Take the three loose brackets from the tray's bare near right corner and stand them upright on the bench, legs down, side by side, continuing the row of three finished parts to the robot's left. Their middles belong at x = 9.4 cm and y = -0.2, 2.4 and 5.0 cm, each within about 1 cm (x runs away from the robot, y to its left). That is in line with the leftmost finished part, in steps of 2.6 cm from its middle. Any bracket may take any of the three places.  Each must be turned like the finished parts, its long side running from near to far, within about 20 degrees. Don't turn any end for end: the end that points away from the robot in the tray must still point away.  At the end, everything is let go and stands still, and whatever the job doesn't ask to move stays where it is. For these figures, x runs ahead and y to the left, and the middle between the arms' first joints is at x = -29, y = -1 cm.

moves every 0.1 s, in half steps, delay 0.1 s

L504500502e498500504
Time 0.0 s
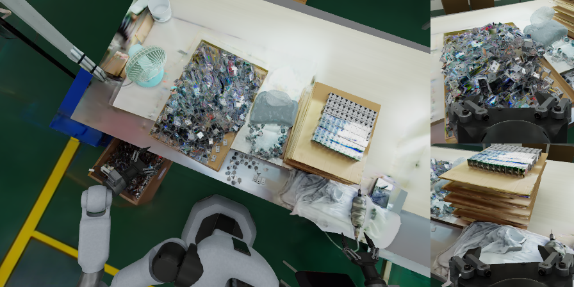C580 R644748199500559581600498501090e588720068 L437748283558554561572501431090e388719148

L515502507499504498500e493498515
L531504513498510497500e483496531
L545506523498514497500e476496550
L560508527496516498500e471494564
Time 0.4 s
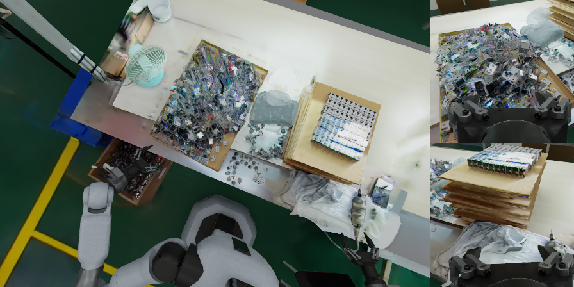C580 R644748199500559581600498501090e588720068 L442749285562554557568499427090e386718154

L572510531495518496500e468490580
L584514530493522497500e467484593
L590518528492524498500e470480608
L600520526490526500500e473474620
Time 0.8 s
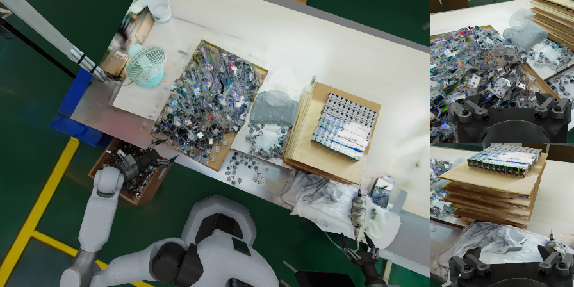C580 R644748199500559581600498501090e588720068 L459751291571555545557494418090e380715172

L605526522488528503500e483468631
L609532517487530506500e491462639
L607536511488530511500e503454641
L604542506487528513500e516446644
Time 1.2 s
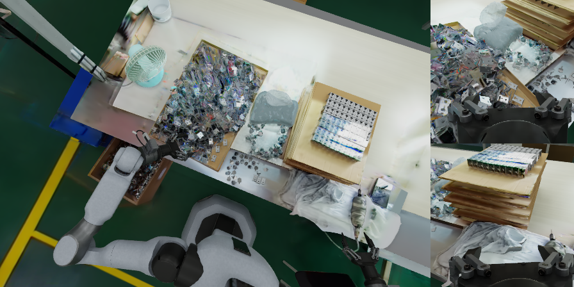C580 R644748199500559581600498501090e588720068 L481757295576561525539489409090e378707199

L602546500489528515500e530440642
L594552496490526521500e545434639
L583556494491526526500e558430635
L575556492492526527500e573426627
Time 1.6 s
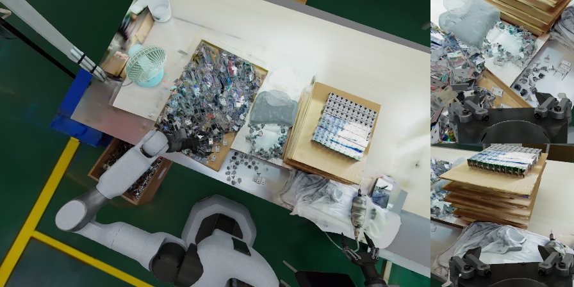C580 R644748199500559581600498501090e588720068 L502767294569572505522485404090e387694227

L557556498496522529500e584420615
L548556499500520532500e593420601
L536554502501518533500e602422588
L526548506504516534500e608424576
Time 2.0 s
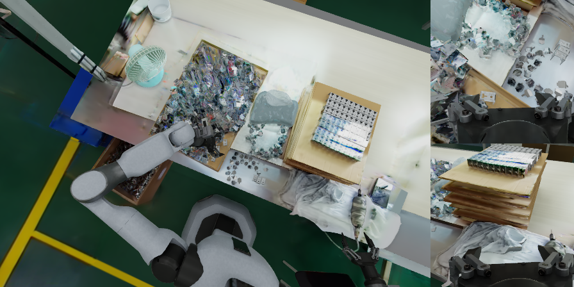C580 R644748199500559581600498501090e588720068 L511777293555584496512487402090e402681247

L516542516508514533500e610426561
L509536520510514532500e611432548
L503530525512512531500e609438535
L500522529512510528500e602446525
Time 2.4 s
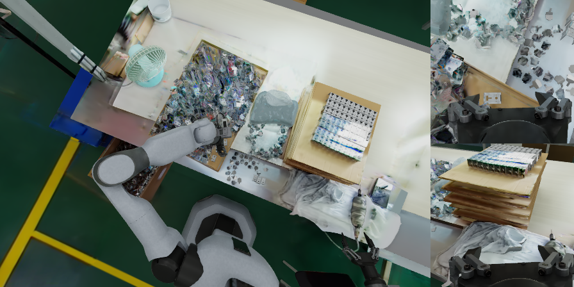C580 R644748199500559581600498501090e588720068 L515786296531595497503495400090e427665260

L496514529511508526500e595452515
L495508532511508524500e585458507
L496504529512506518500e573466503
L497502524510504515500e556474500
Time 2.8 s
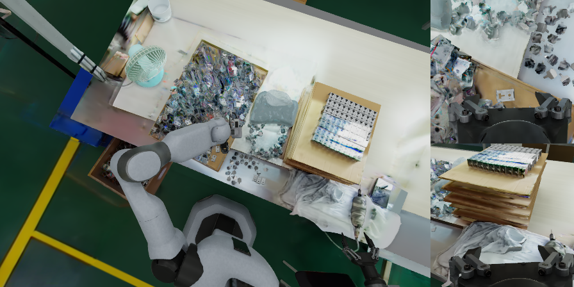C580 R644748199500559581600498501090e588720068 L515788301517599502498502400090e443658263

L498500518507504510500e542482498
L499498513505502507500e526488499
L498498508e512496499
hold
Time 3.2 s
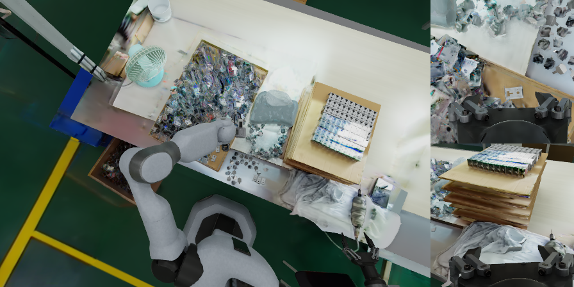C580 R644748199500559581600498501090e588720068 L514788304511599506496506400090e450654262

hold
hold
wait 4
L497510492500498500460
L494518485499494498460
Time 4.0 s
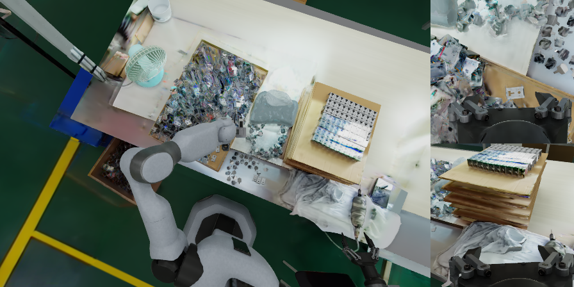C580 R644748199500559581600498501090e588720068 L514788305510599507497508400079e451654262

L494526477499492498467e520490498
L493528483499490498486e534484496
L492528491499496503495
L494528495
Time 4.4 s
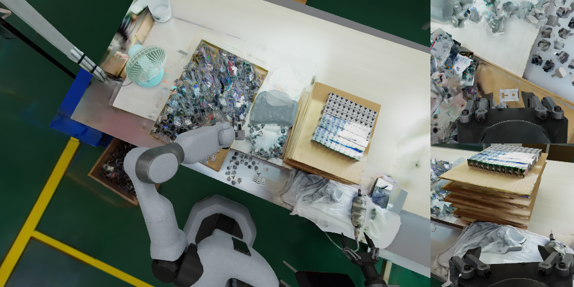C580 R644748199500559581600498501090e588720068 L514794302510599507502507400046e456653262

L498530497e540498502
L500530500e549494500
L495520506
L495514503
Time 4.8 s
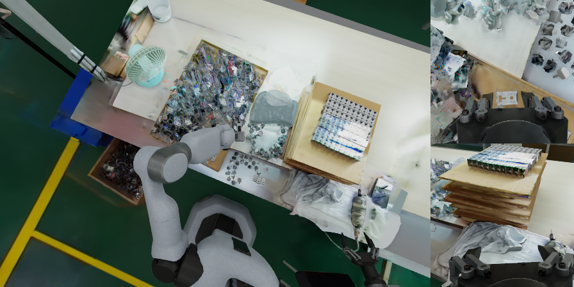C580 R644748199500559581600498501090e588720068 L514798301510599507502506400046e461653263

L500506500500500500460e518494498
L500502500500500500460e518492495
L497500502500500500467
L498500501500500500467
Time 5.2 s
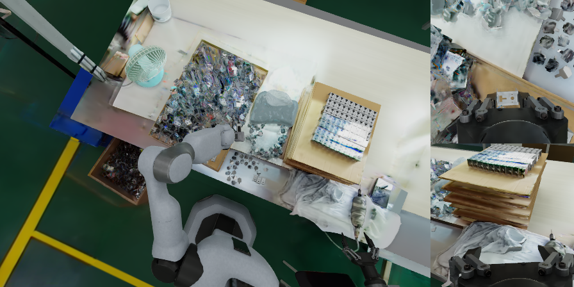C580 R644748199500559581600498501090e588720068 L513800302510599507502506400034e464653263

L500500500500500500467
L500488500
L500476500
L500470500
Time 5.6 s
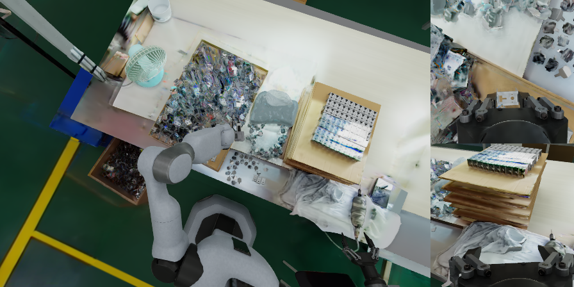C580 R644748199500559581600498501090e588720068 L514797302510599507502506400034e464651262

L499470498e512470479
L497470499e514468478
L497470499
L499484498
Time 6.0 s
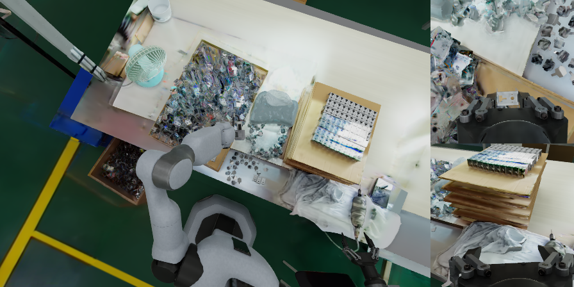C580 R644748199500559581600498501090e588720068 L514791302510599507502507400034e465646259

L499484498
L498478497
L499470498
L499470498e510474479
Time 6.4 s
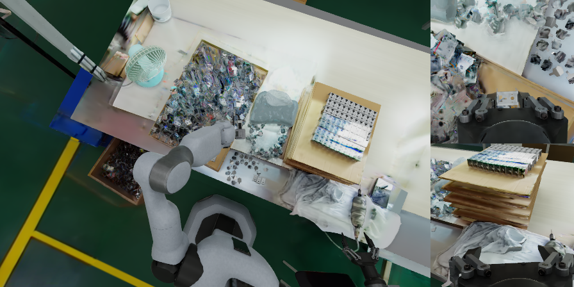C580 R644748199500559581600498501090e588720068 L514787302510599507502506400034e464644256

L499484498e513482484
L497494499
L498502497
hold
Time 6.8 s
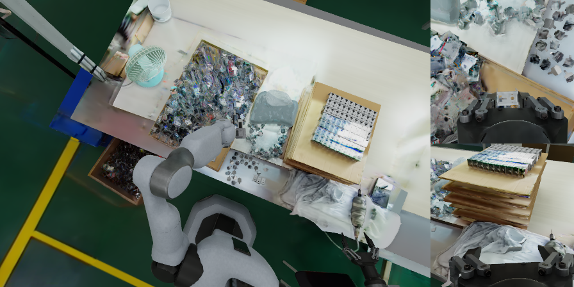C580 R644748199500559581600498501090e588720068 L513785302510599507502507400034e465641255

hold
L522512475498506501490e512506504
L573542419496524505490e541524518
L628572344493544507490e575548528
L651582289489556505490e593564533
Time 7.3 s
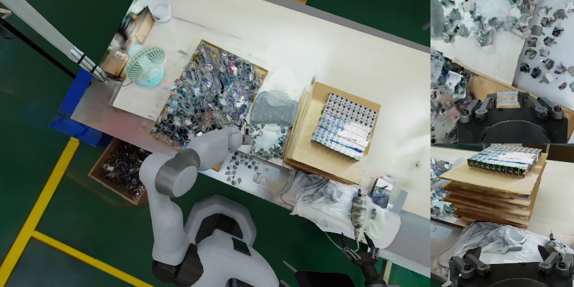C580 R644748199500559581600498501090e588720068 L527792288508600505487506401034e472646257

L633566287488554501490e586564526
L585540345492538498490e557548516
L533516429496516501490e525522507
L507504485
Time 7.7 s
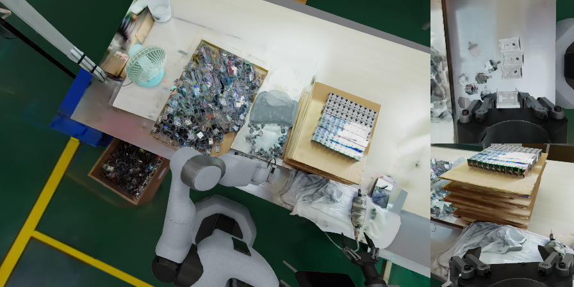C580 R644748199500559581600498501090e588720068 L545801257507600497461500408034e485654261

hold
hold
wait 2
L505508497500498500490
L510514493500496500490
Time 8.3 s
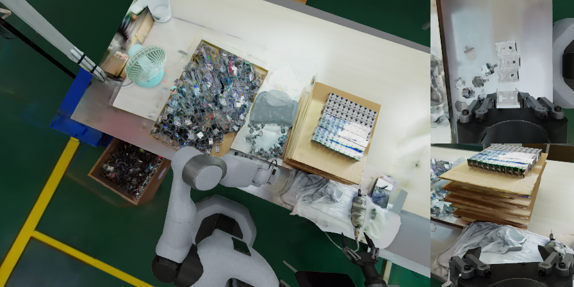C580 R644748199500559581600498501090e588720068 L546801258507600497461500408034e485655261

L509512492
L505508497500496500490
L502510499500494500490
L500508500
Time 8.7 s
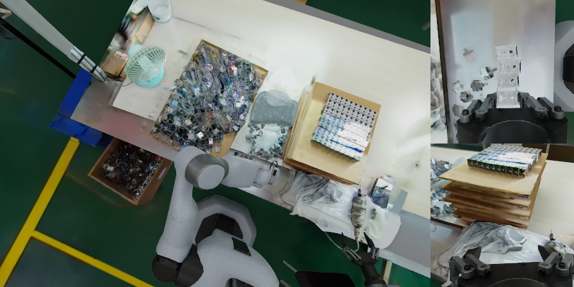C580 R644748199500559581600498501090e588720068 L547804256507600497464500407034e487657262

L500504500e508496494
L501502502500498500514e508492494
L499500503500498500512
L499498503502500499510
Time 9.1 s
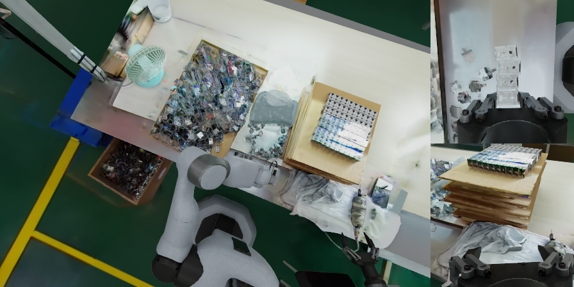C580 R644748199500559581600498501090e588720068 L547805256507600497465500406039e488657261

hold
hold
hold
hold
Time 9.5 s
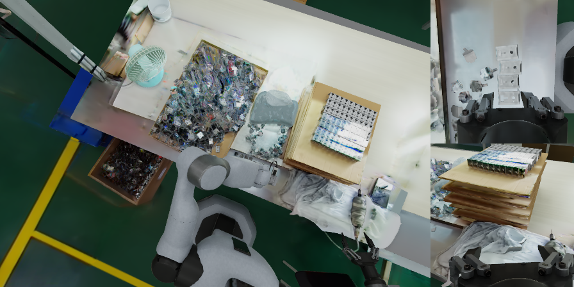C580 R644748199500559581600498501090e588720068 L547804256507600498465500406044e488657261

L500490500
L500480500
L500474500
L500470500
L500480500
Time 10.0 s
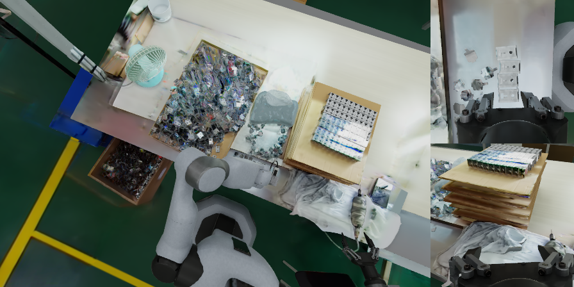C580 R644748199500559581600498501090e588720068 L547801256507600498464500407044e487654260

L501482502
L499480498
L501484502e499482488
L500494500e504490492
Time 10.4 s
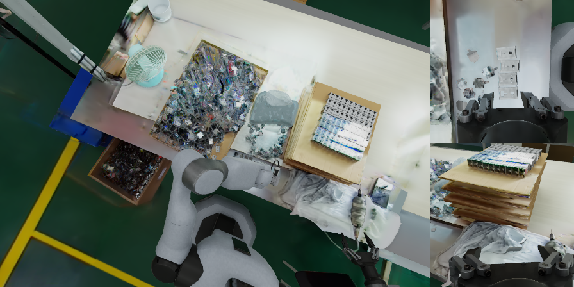C580 R644748199500559581600498501090e588720068 L547796256508600498465500406044e486652259

hold
hold
hold
L479498529501494502500e486496500
L425490603507482503500e445484504
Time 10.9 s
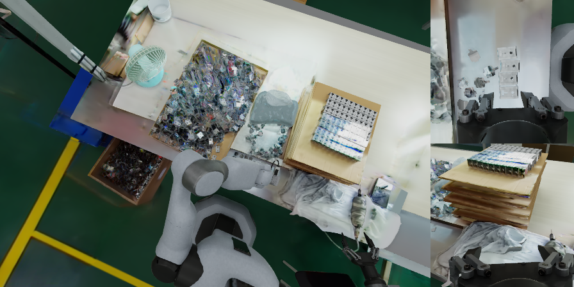C580 R644748199500559581600498501090e588720068 L546797257506600498466500406044e482650258

L356478679512468504500e394474505
L304474695513458505500e369472500
L300480654508460504500e379480493
L355488590502474503500e418490493
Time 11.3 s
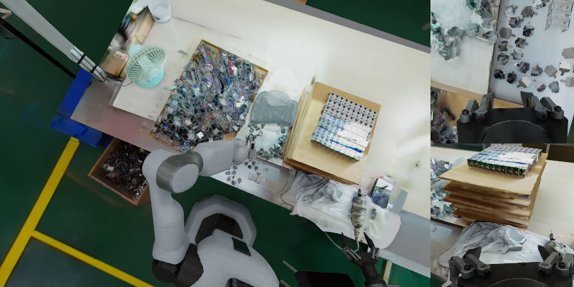C580 R644748199500559581600498501090e588720068 L517793287503600505485506401044e468646258

L438494537501488502500e463498496
L490498510
hold
hold
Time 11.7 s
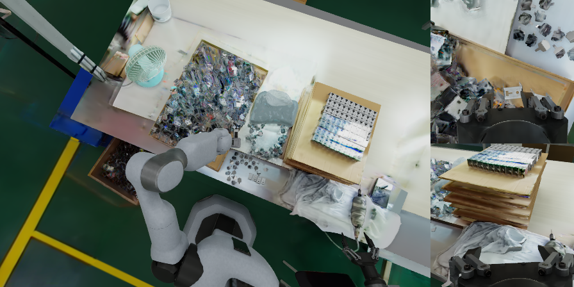C580 R644748199500559581600498501090e588720068 L504792295502600506493506400044e459645258

hold
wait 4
L500506493500494500500
L500512486500488500500
L499520481499494498500e537492497
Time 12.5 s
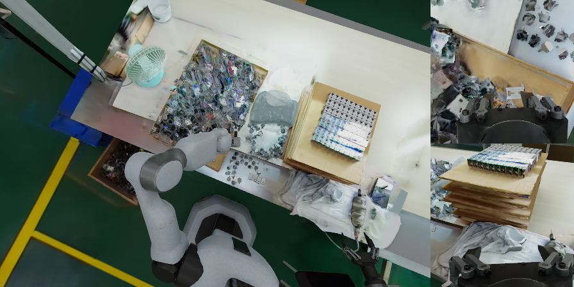C580 R644748199500559581600498501090e588720068 L504792295502600507497507400044e459645258

L500524486e548490496
L492522496
L498524497
L497524495
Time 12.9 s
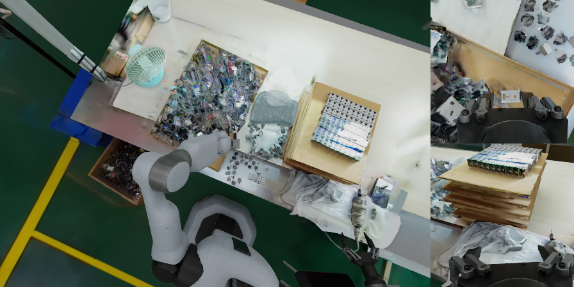C580 R644748199500559581600498501090e588720068 L504795294503600507499507400045e464645257

L497526495e528510505
L498514494498500504460e524502500
L499500503499502503460
L502500499500502500467
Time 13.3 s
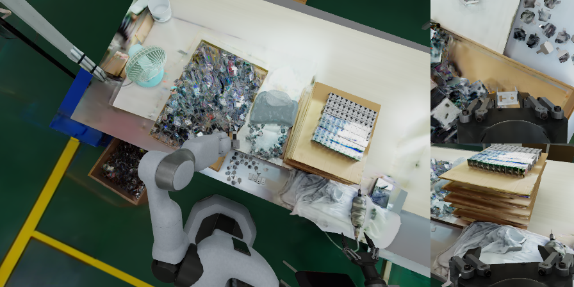C580 R644748199500559581600498501090e588720068 L504799293502600506499506400034e466646258

L502500499500500500467
L499502496500500500467
L499488498
L499476498
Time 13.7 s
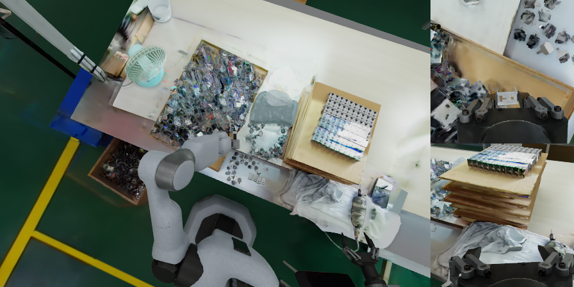C580 R644748199500559581600498501090e588720068 L504798293502600506499506400034e466645258

L501470502
L500470500
L498482501e510484486
L498482501e510482486
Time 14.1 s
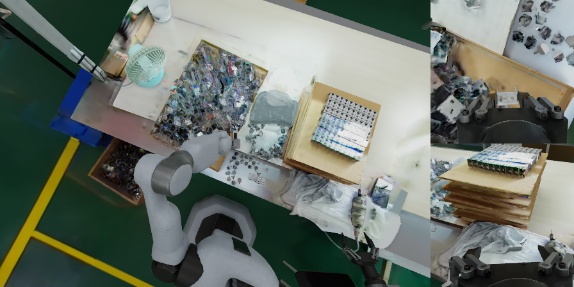C580 R644748199500559581600498501090e588720068 L504793293503600506499507400034e465642255

L497476499
L501480502
L500480500
L499476498
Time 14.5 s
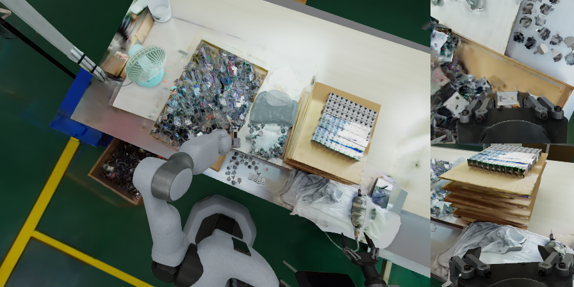C580 R644748199500559581600498501090e588720068 L504789293502600506499506400034e466639253

L501482502
L498482501
L499476498
L499468503
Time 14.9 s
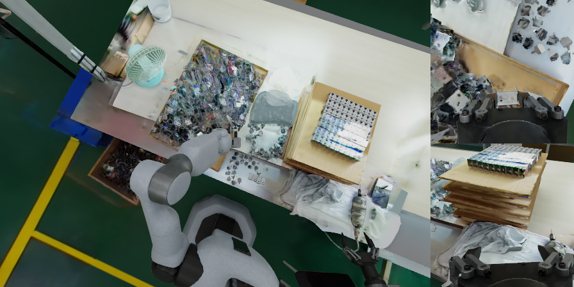C580 R644748199500559581600498501090e588720068 L504785293502600506499506400034e465637250

L498468501
L498482501
L500494500e512494492
Le512496497
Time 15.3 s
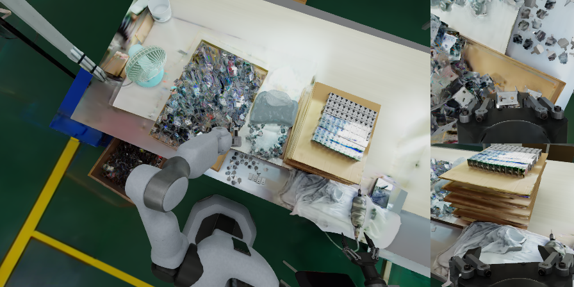C580 R644748199500559581600498501090e588720068 L504781293503600506499506400034e464634248

hold
hold
hold
L516508491499504503490e513506505
L557532463499516506490e541522521
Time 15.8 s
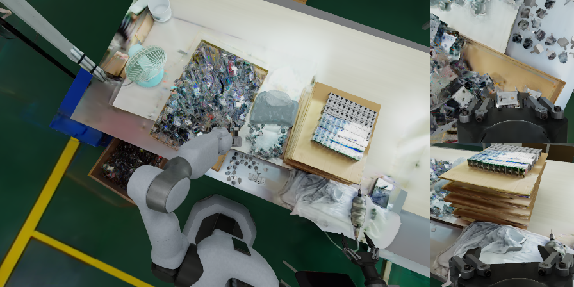C580 R644748199500559581600498501090e588720068 L504781293501600506498506400034e468636249

L609562422497532507490e571544536
L642580378492540506490e588564544
L647580350489542502490e592574541
L626564358490536500490e578568532
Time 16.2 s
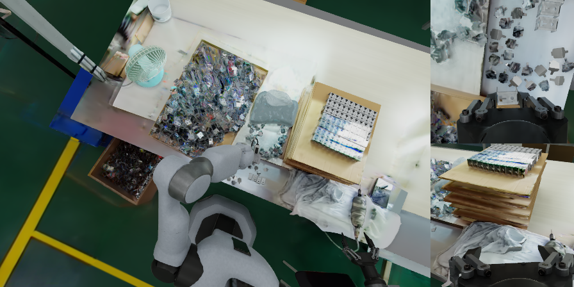C580 R644748199500559581600498501090e588720068 L526793276498600504477504403034e479643254

L581540398492524498490e550548519
L534516455496510498490e520522508
L510502493
hold
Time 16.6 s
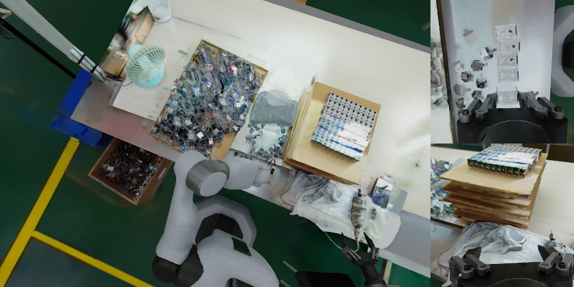C580 R644748199500559581600498501090e588720068 L540800260500600500463500407034e488651258

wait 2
L505508497
L509516496
L508514494
L506510498
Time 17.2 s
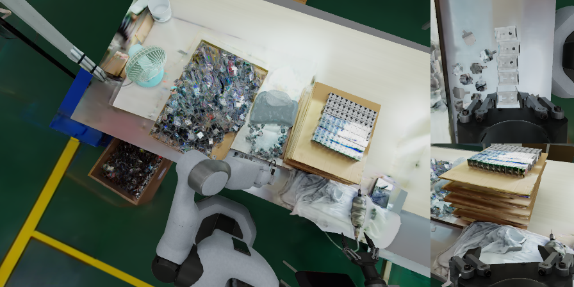C580 R644748199500559581600498501090e588720068 L540801259500600500463500407034e489653258

L503510501
L501508502
L501504502
L501502502500500500514
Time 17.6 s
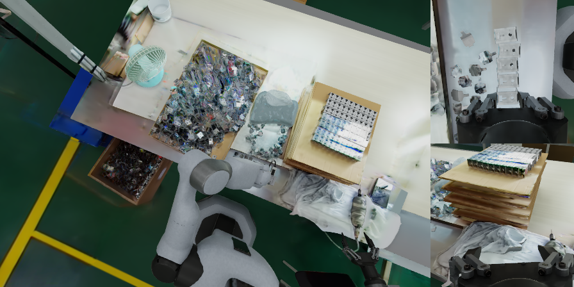C580 R644748199500559581600498501090e588720068 L541803259499600500464500407034e490654259

L500502500500500500512
L500502500500500500511
hold
hold
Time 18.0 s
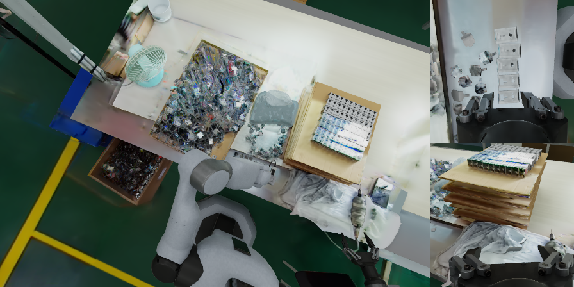C580 R644748199500559581600498501090e588720068 L541803259499600500464500407045e490654258

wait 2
L500490500
L500480500
L500472500
L500470500
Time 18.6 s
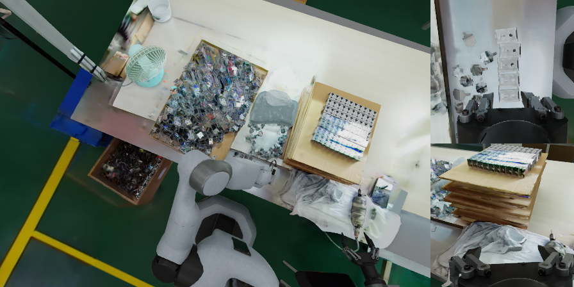C580 R644748199500559581600498501090e588720068 L541800259499600500463500407045e490652258

L500480500
L500480500e498482487
L497476499e497478485
L499482503
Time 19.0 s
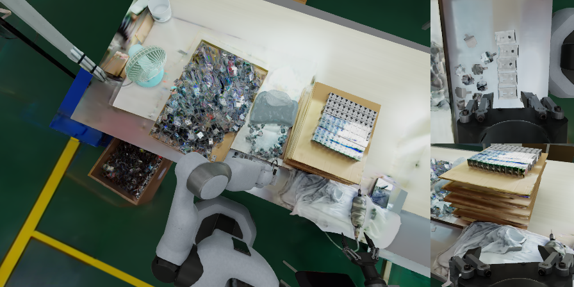C580 R644748199500559581600498501090e588720068 L541796259500600500464500407045e489649256

L499496498
L498500497
hold
hold
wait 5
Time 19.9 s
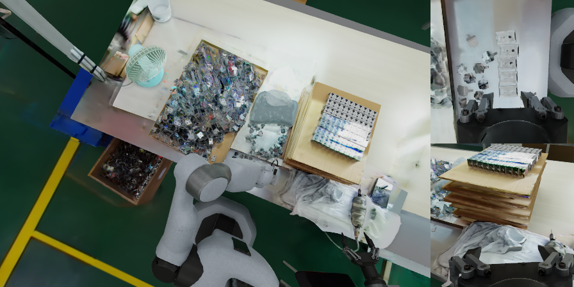C580 R644748199500559581600498501090e588720068 L541795259499600500464500407045e487647255

L483498521503500501500e488494501
L441494570508500497500e455482502
L385488615510500493500e411468501
L338486624508500494500e383464496
L322490591505500497500e378470492
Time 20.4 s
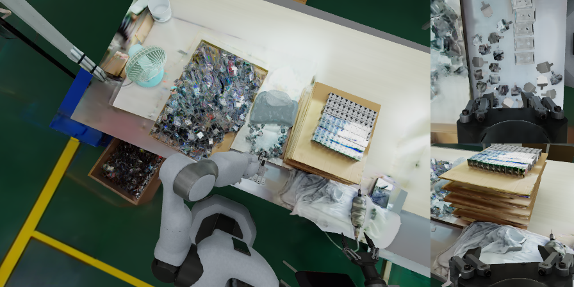C580 R644748199500559581600498501090e588720068 L526794275503600506461506408045e478643255

L342496545499498496500e393478489
L394500512496498498500e430488490
L452502501e471496496
L493500500
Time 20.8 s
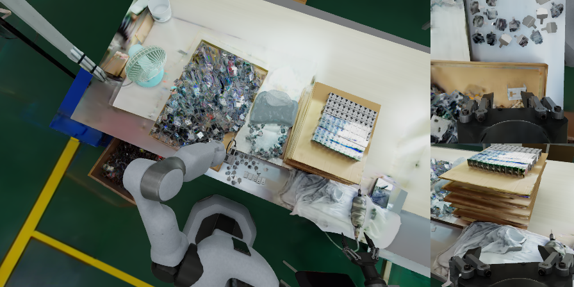C580 R644748199500559581600498501090e588720068 L499793284504600506461507408045e460639253

hold
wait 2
L497502492499498496500
L491504484497498492500
L489512481495498493500
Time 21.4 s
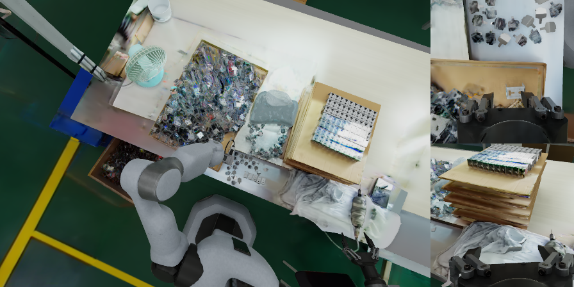C580 R644748199500559581600498501090e588720068 L499793283506600505461507408045e458639253

L491518487497496495500
L494524492
L497528495
L499528498
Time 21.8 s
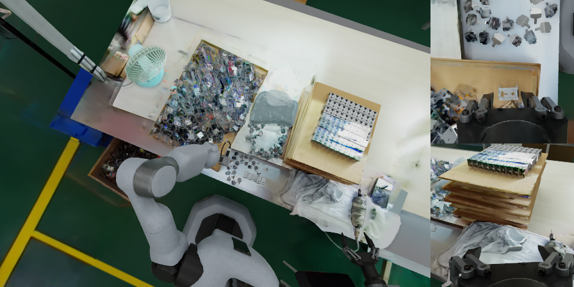C580 R644748199500559581600498501090e588720068 L498797280509600504463507407045e455641254

L501526502
L501518502
L501512502
L501506504502502499460
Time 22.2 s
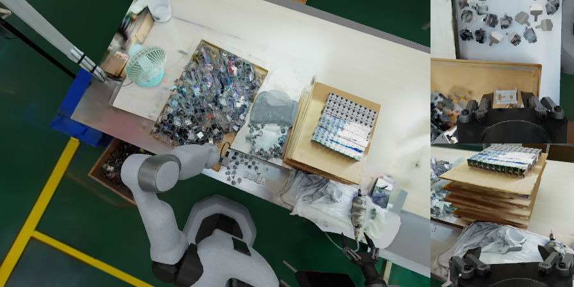C580 R644748199500559581600498501090e588720068 L498801280509600503463507407045e456644257

L499502503502502499460
L498500501500500500467
L498500501500498500468
L498500501500498500468
L498488501
L500476500
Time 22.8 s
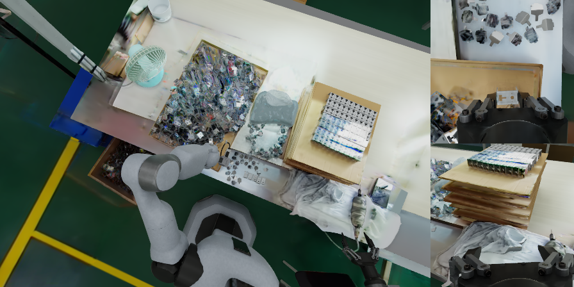C580 R644748199500559581600498501090e588720068 L498801281510599504463507408034e456644257

L501482502
L500484500
L499476498
L500470500
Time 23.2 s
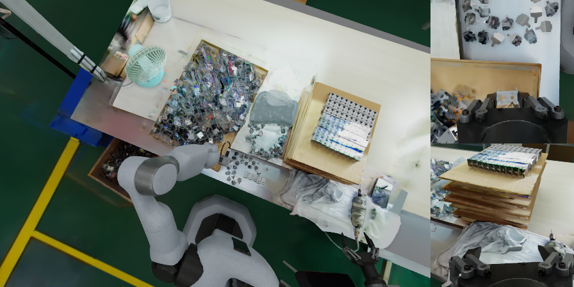C580 R644748199500559581600498501090e588720068 L498797281510599504463507408034e455642255

L500470500
L499482498
L500482500
L499476498
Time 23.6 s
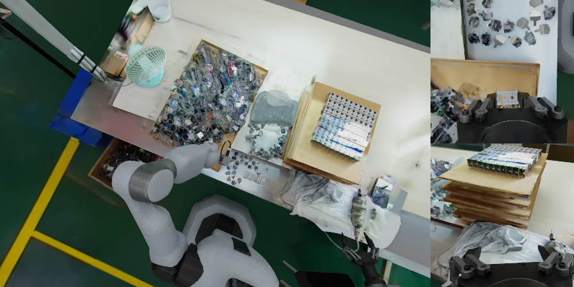C580 R644748199500559581600498501090e588720068 L498792281509599504463507408034e454638251

L500482500
L500482500
L498478497
L498470501
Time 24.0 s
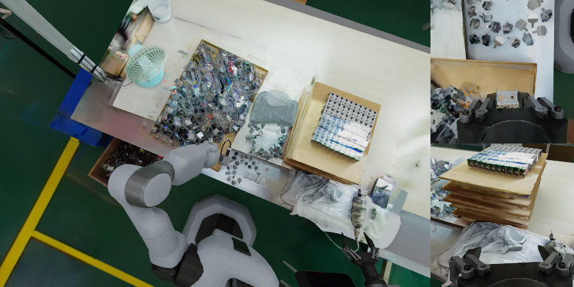C580 R644748199500559581600498501090e588720068 L498787281510599504463507408034e452635248

L500470500
L500482500
L500482500
L499476498
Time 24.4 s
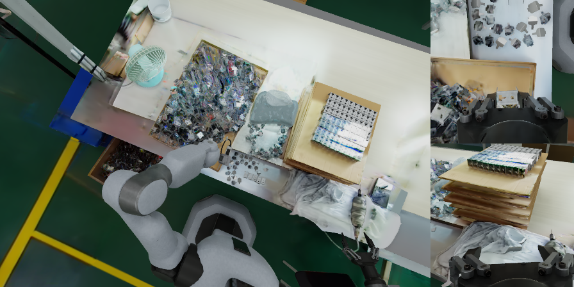C580 R644748199500559581600498501090e588720068 L498783281510599504463507408034e451633245

L501482502
L500494500
hold
hold
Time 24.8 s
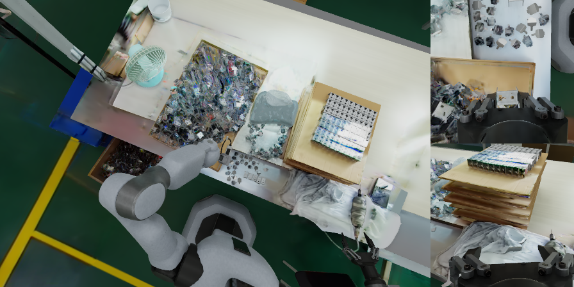C580 R644748199500559581600498501090e588720068 L498780281510599504463508408034e452632244

hold
L519510496e515508511
L571538490498498501490e562526540
L632574465498498504490e614554567
L664596424493500505490e639582575
L657596390487504502490e628590563
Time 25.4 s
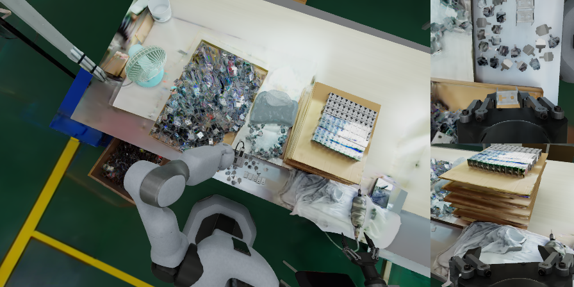C580 R644748199500559581600498501090e588720068 L520793274508600503467505406034e466640253

L608568406488504501490e587568538
L547530456e537532516
L513506491
L504500502
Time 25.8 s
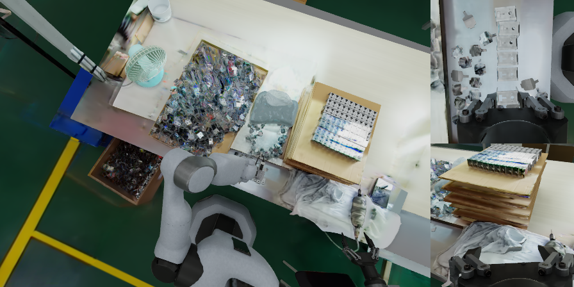C580 R644748199500559581600498501090e588720068 L533801262507600497465500406034e479650259

L504500502
hold
hold
hold
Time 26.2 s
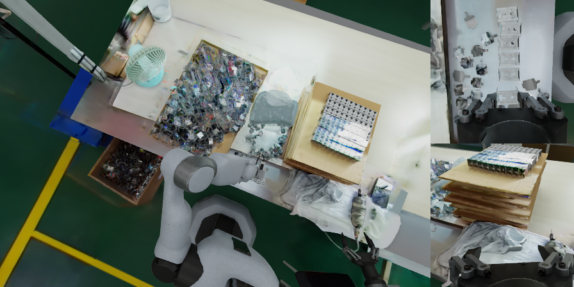C580 R644748199500559581600498501090e588720068 L533801262507600497465500406034e480650259

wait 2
L506508498
L511516495
L508516494
L503514498500502500490
L501508502e491514511
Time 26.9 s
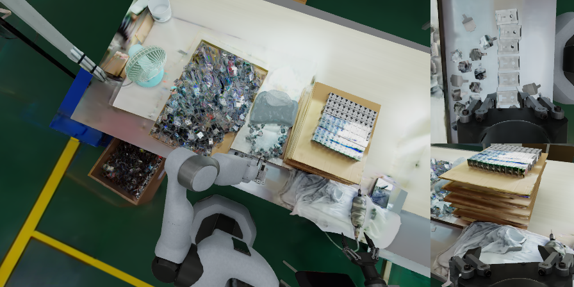C580 R644748199500559581600498501090e588720068 L535804261507600497465500406034e482652260

L500504500e488512511
L501500502499498498514
L499500503499500498512
L499500503500500500511
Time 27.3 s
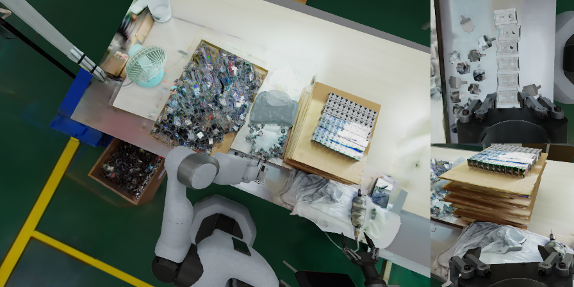C580 R644748199500559581600498501090e588720068 L535805261507600497464500407038e481654261

hold
hold
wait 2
L498490501
L500480500
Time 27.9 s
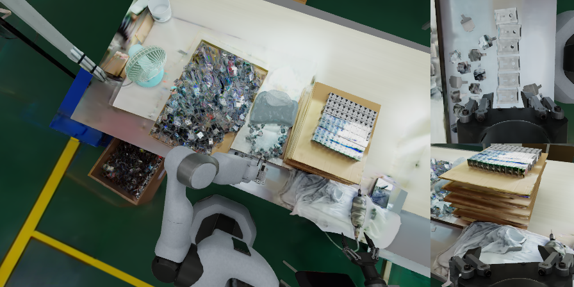C580 R644748199500559581600498501090e588720068 L535805261507600497464500407045e481653261

L501472502
L499470498
L499480498
L501482497
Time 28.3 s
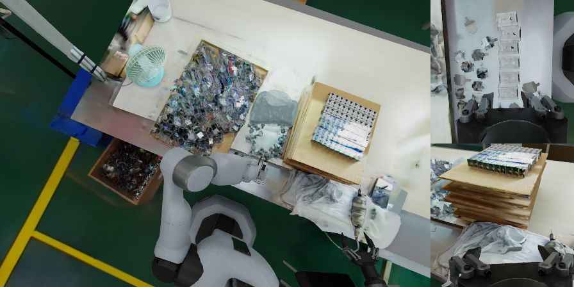C580 R644748199500559581600498501090e588720068 L535799262507600498464500407045e479650259

L498480497
L498472501500500500540
L496470501500500500540
L494470502502500499533
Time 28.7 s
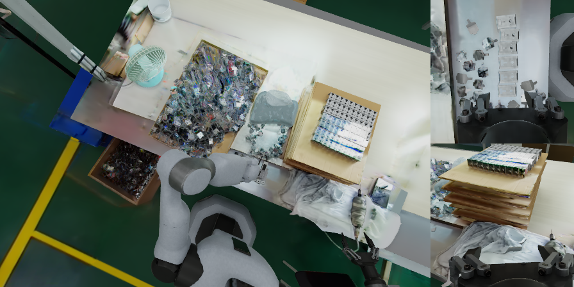C580 R644748199500559581600498501090e588720068 L535795262507600497464500407076e477647258

L491472501500500500515
L488472501500500500505e492472478
L487474506e494470477
L489486502
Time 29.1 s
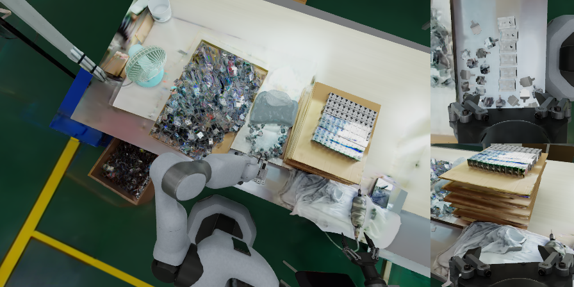C580 R644748199500559581600498501090e588720068 L533790262508600497465500406089e474643255

L494496499
L498500497
hold
hold
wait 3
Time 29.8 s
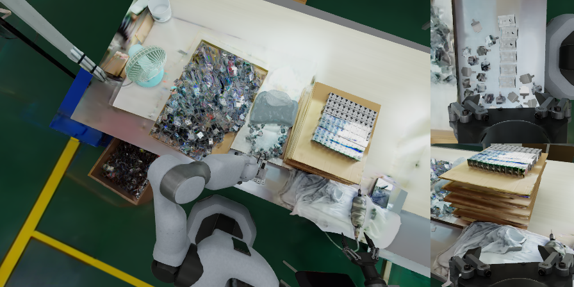C580 R644748199500559581600498501090e588720068 L532788263508600498465500406089e474641254

hold
hold
hold
hold
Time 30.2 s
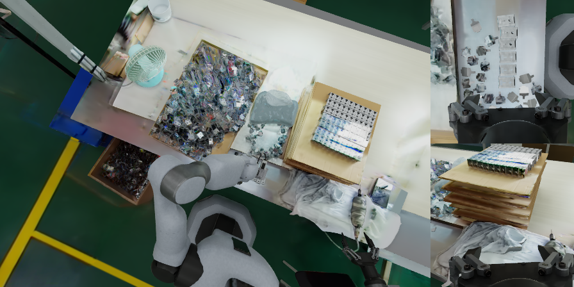C580 R644748199500559581600498501090e588720068 L532788263507600498464500407089e474641254

hold
hold
hold
hold
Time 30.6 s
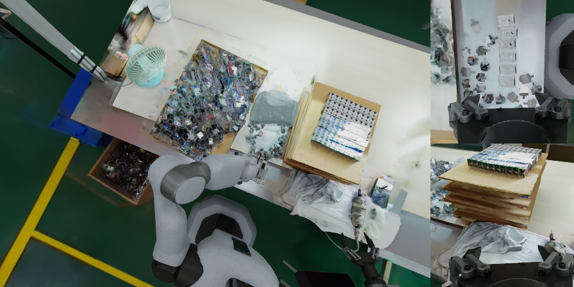C580 R644748199500559581600498501090e588720068 L532788263507600498464500407089e474641254

done
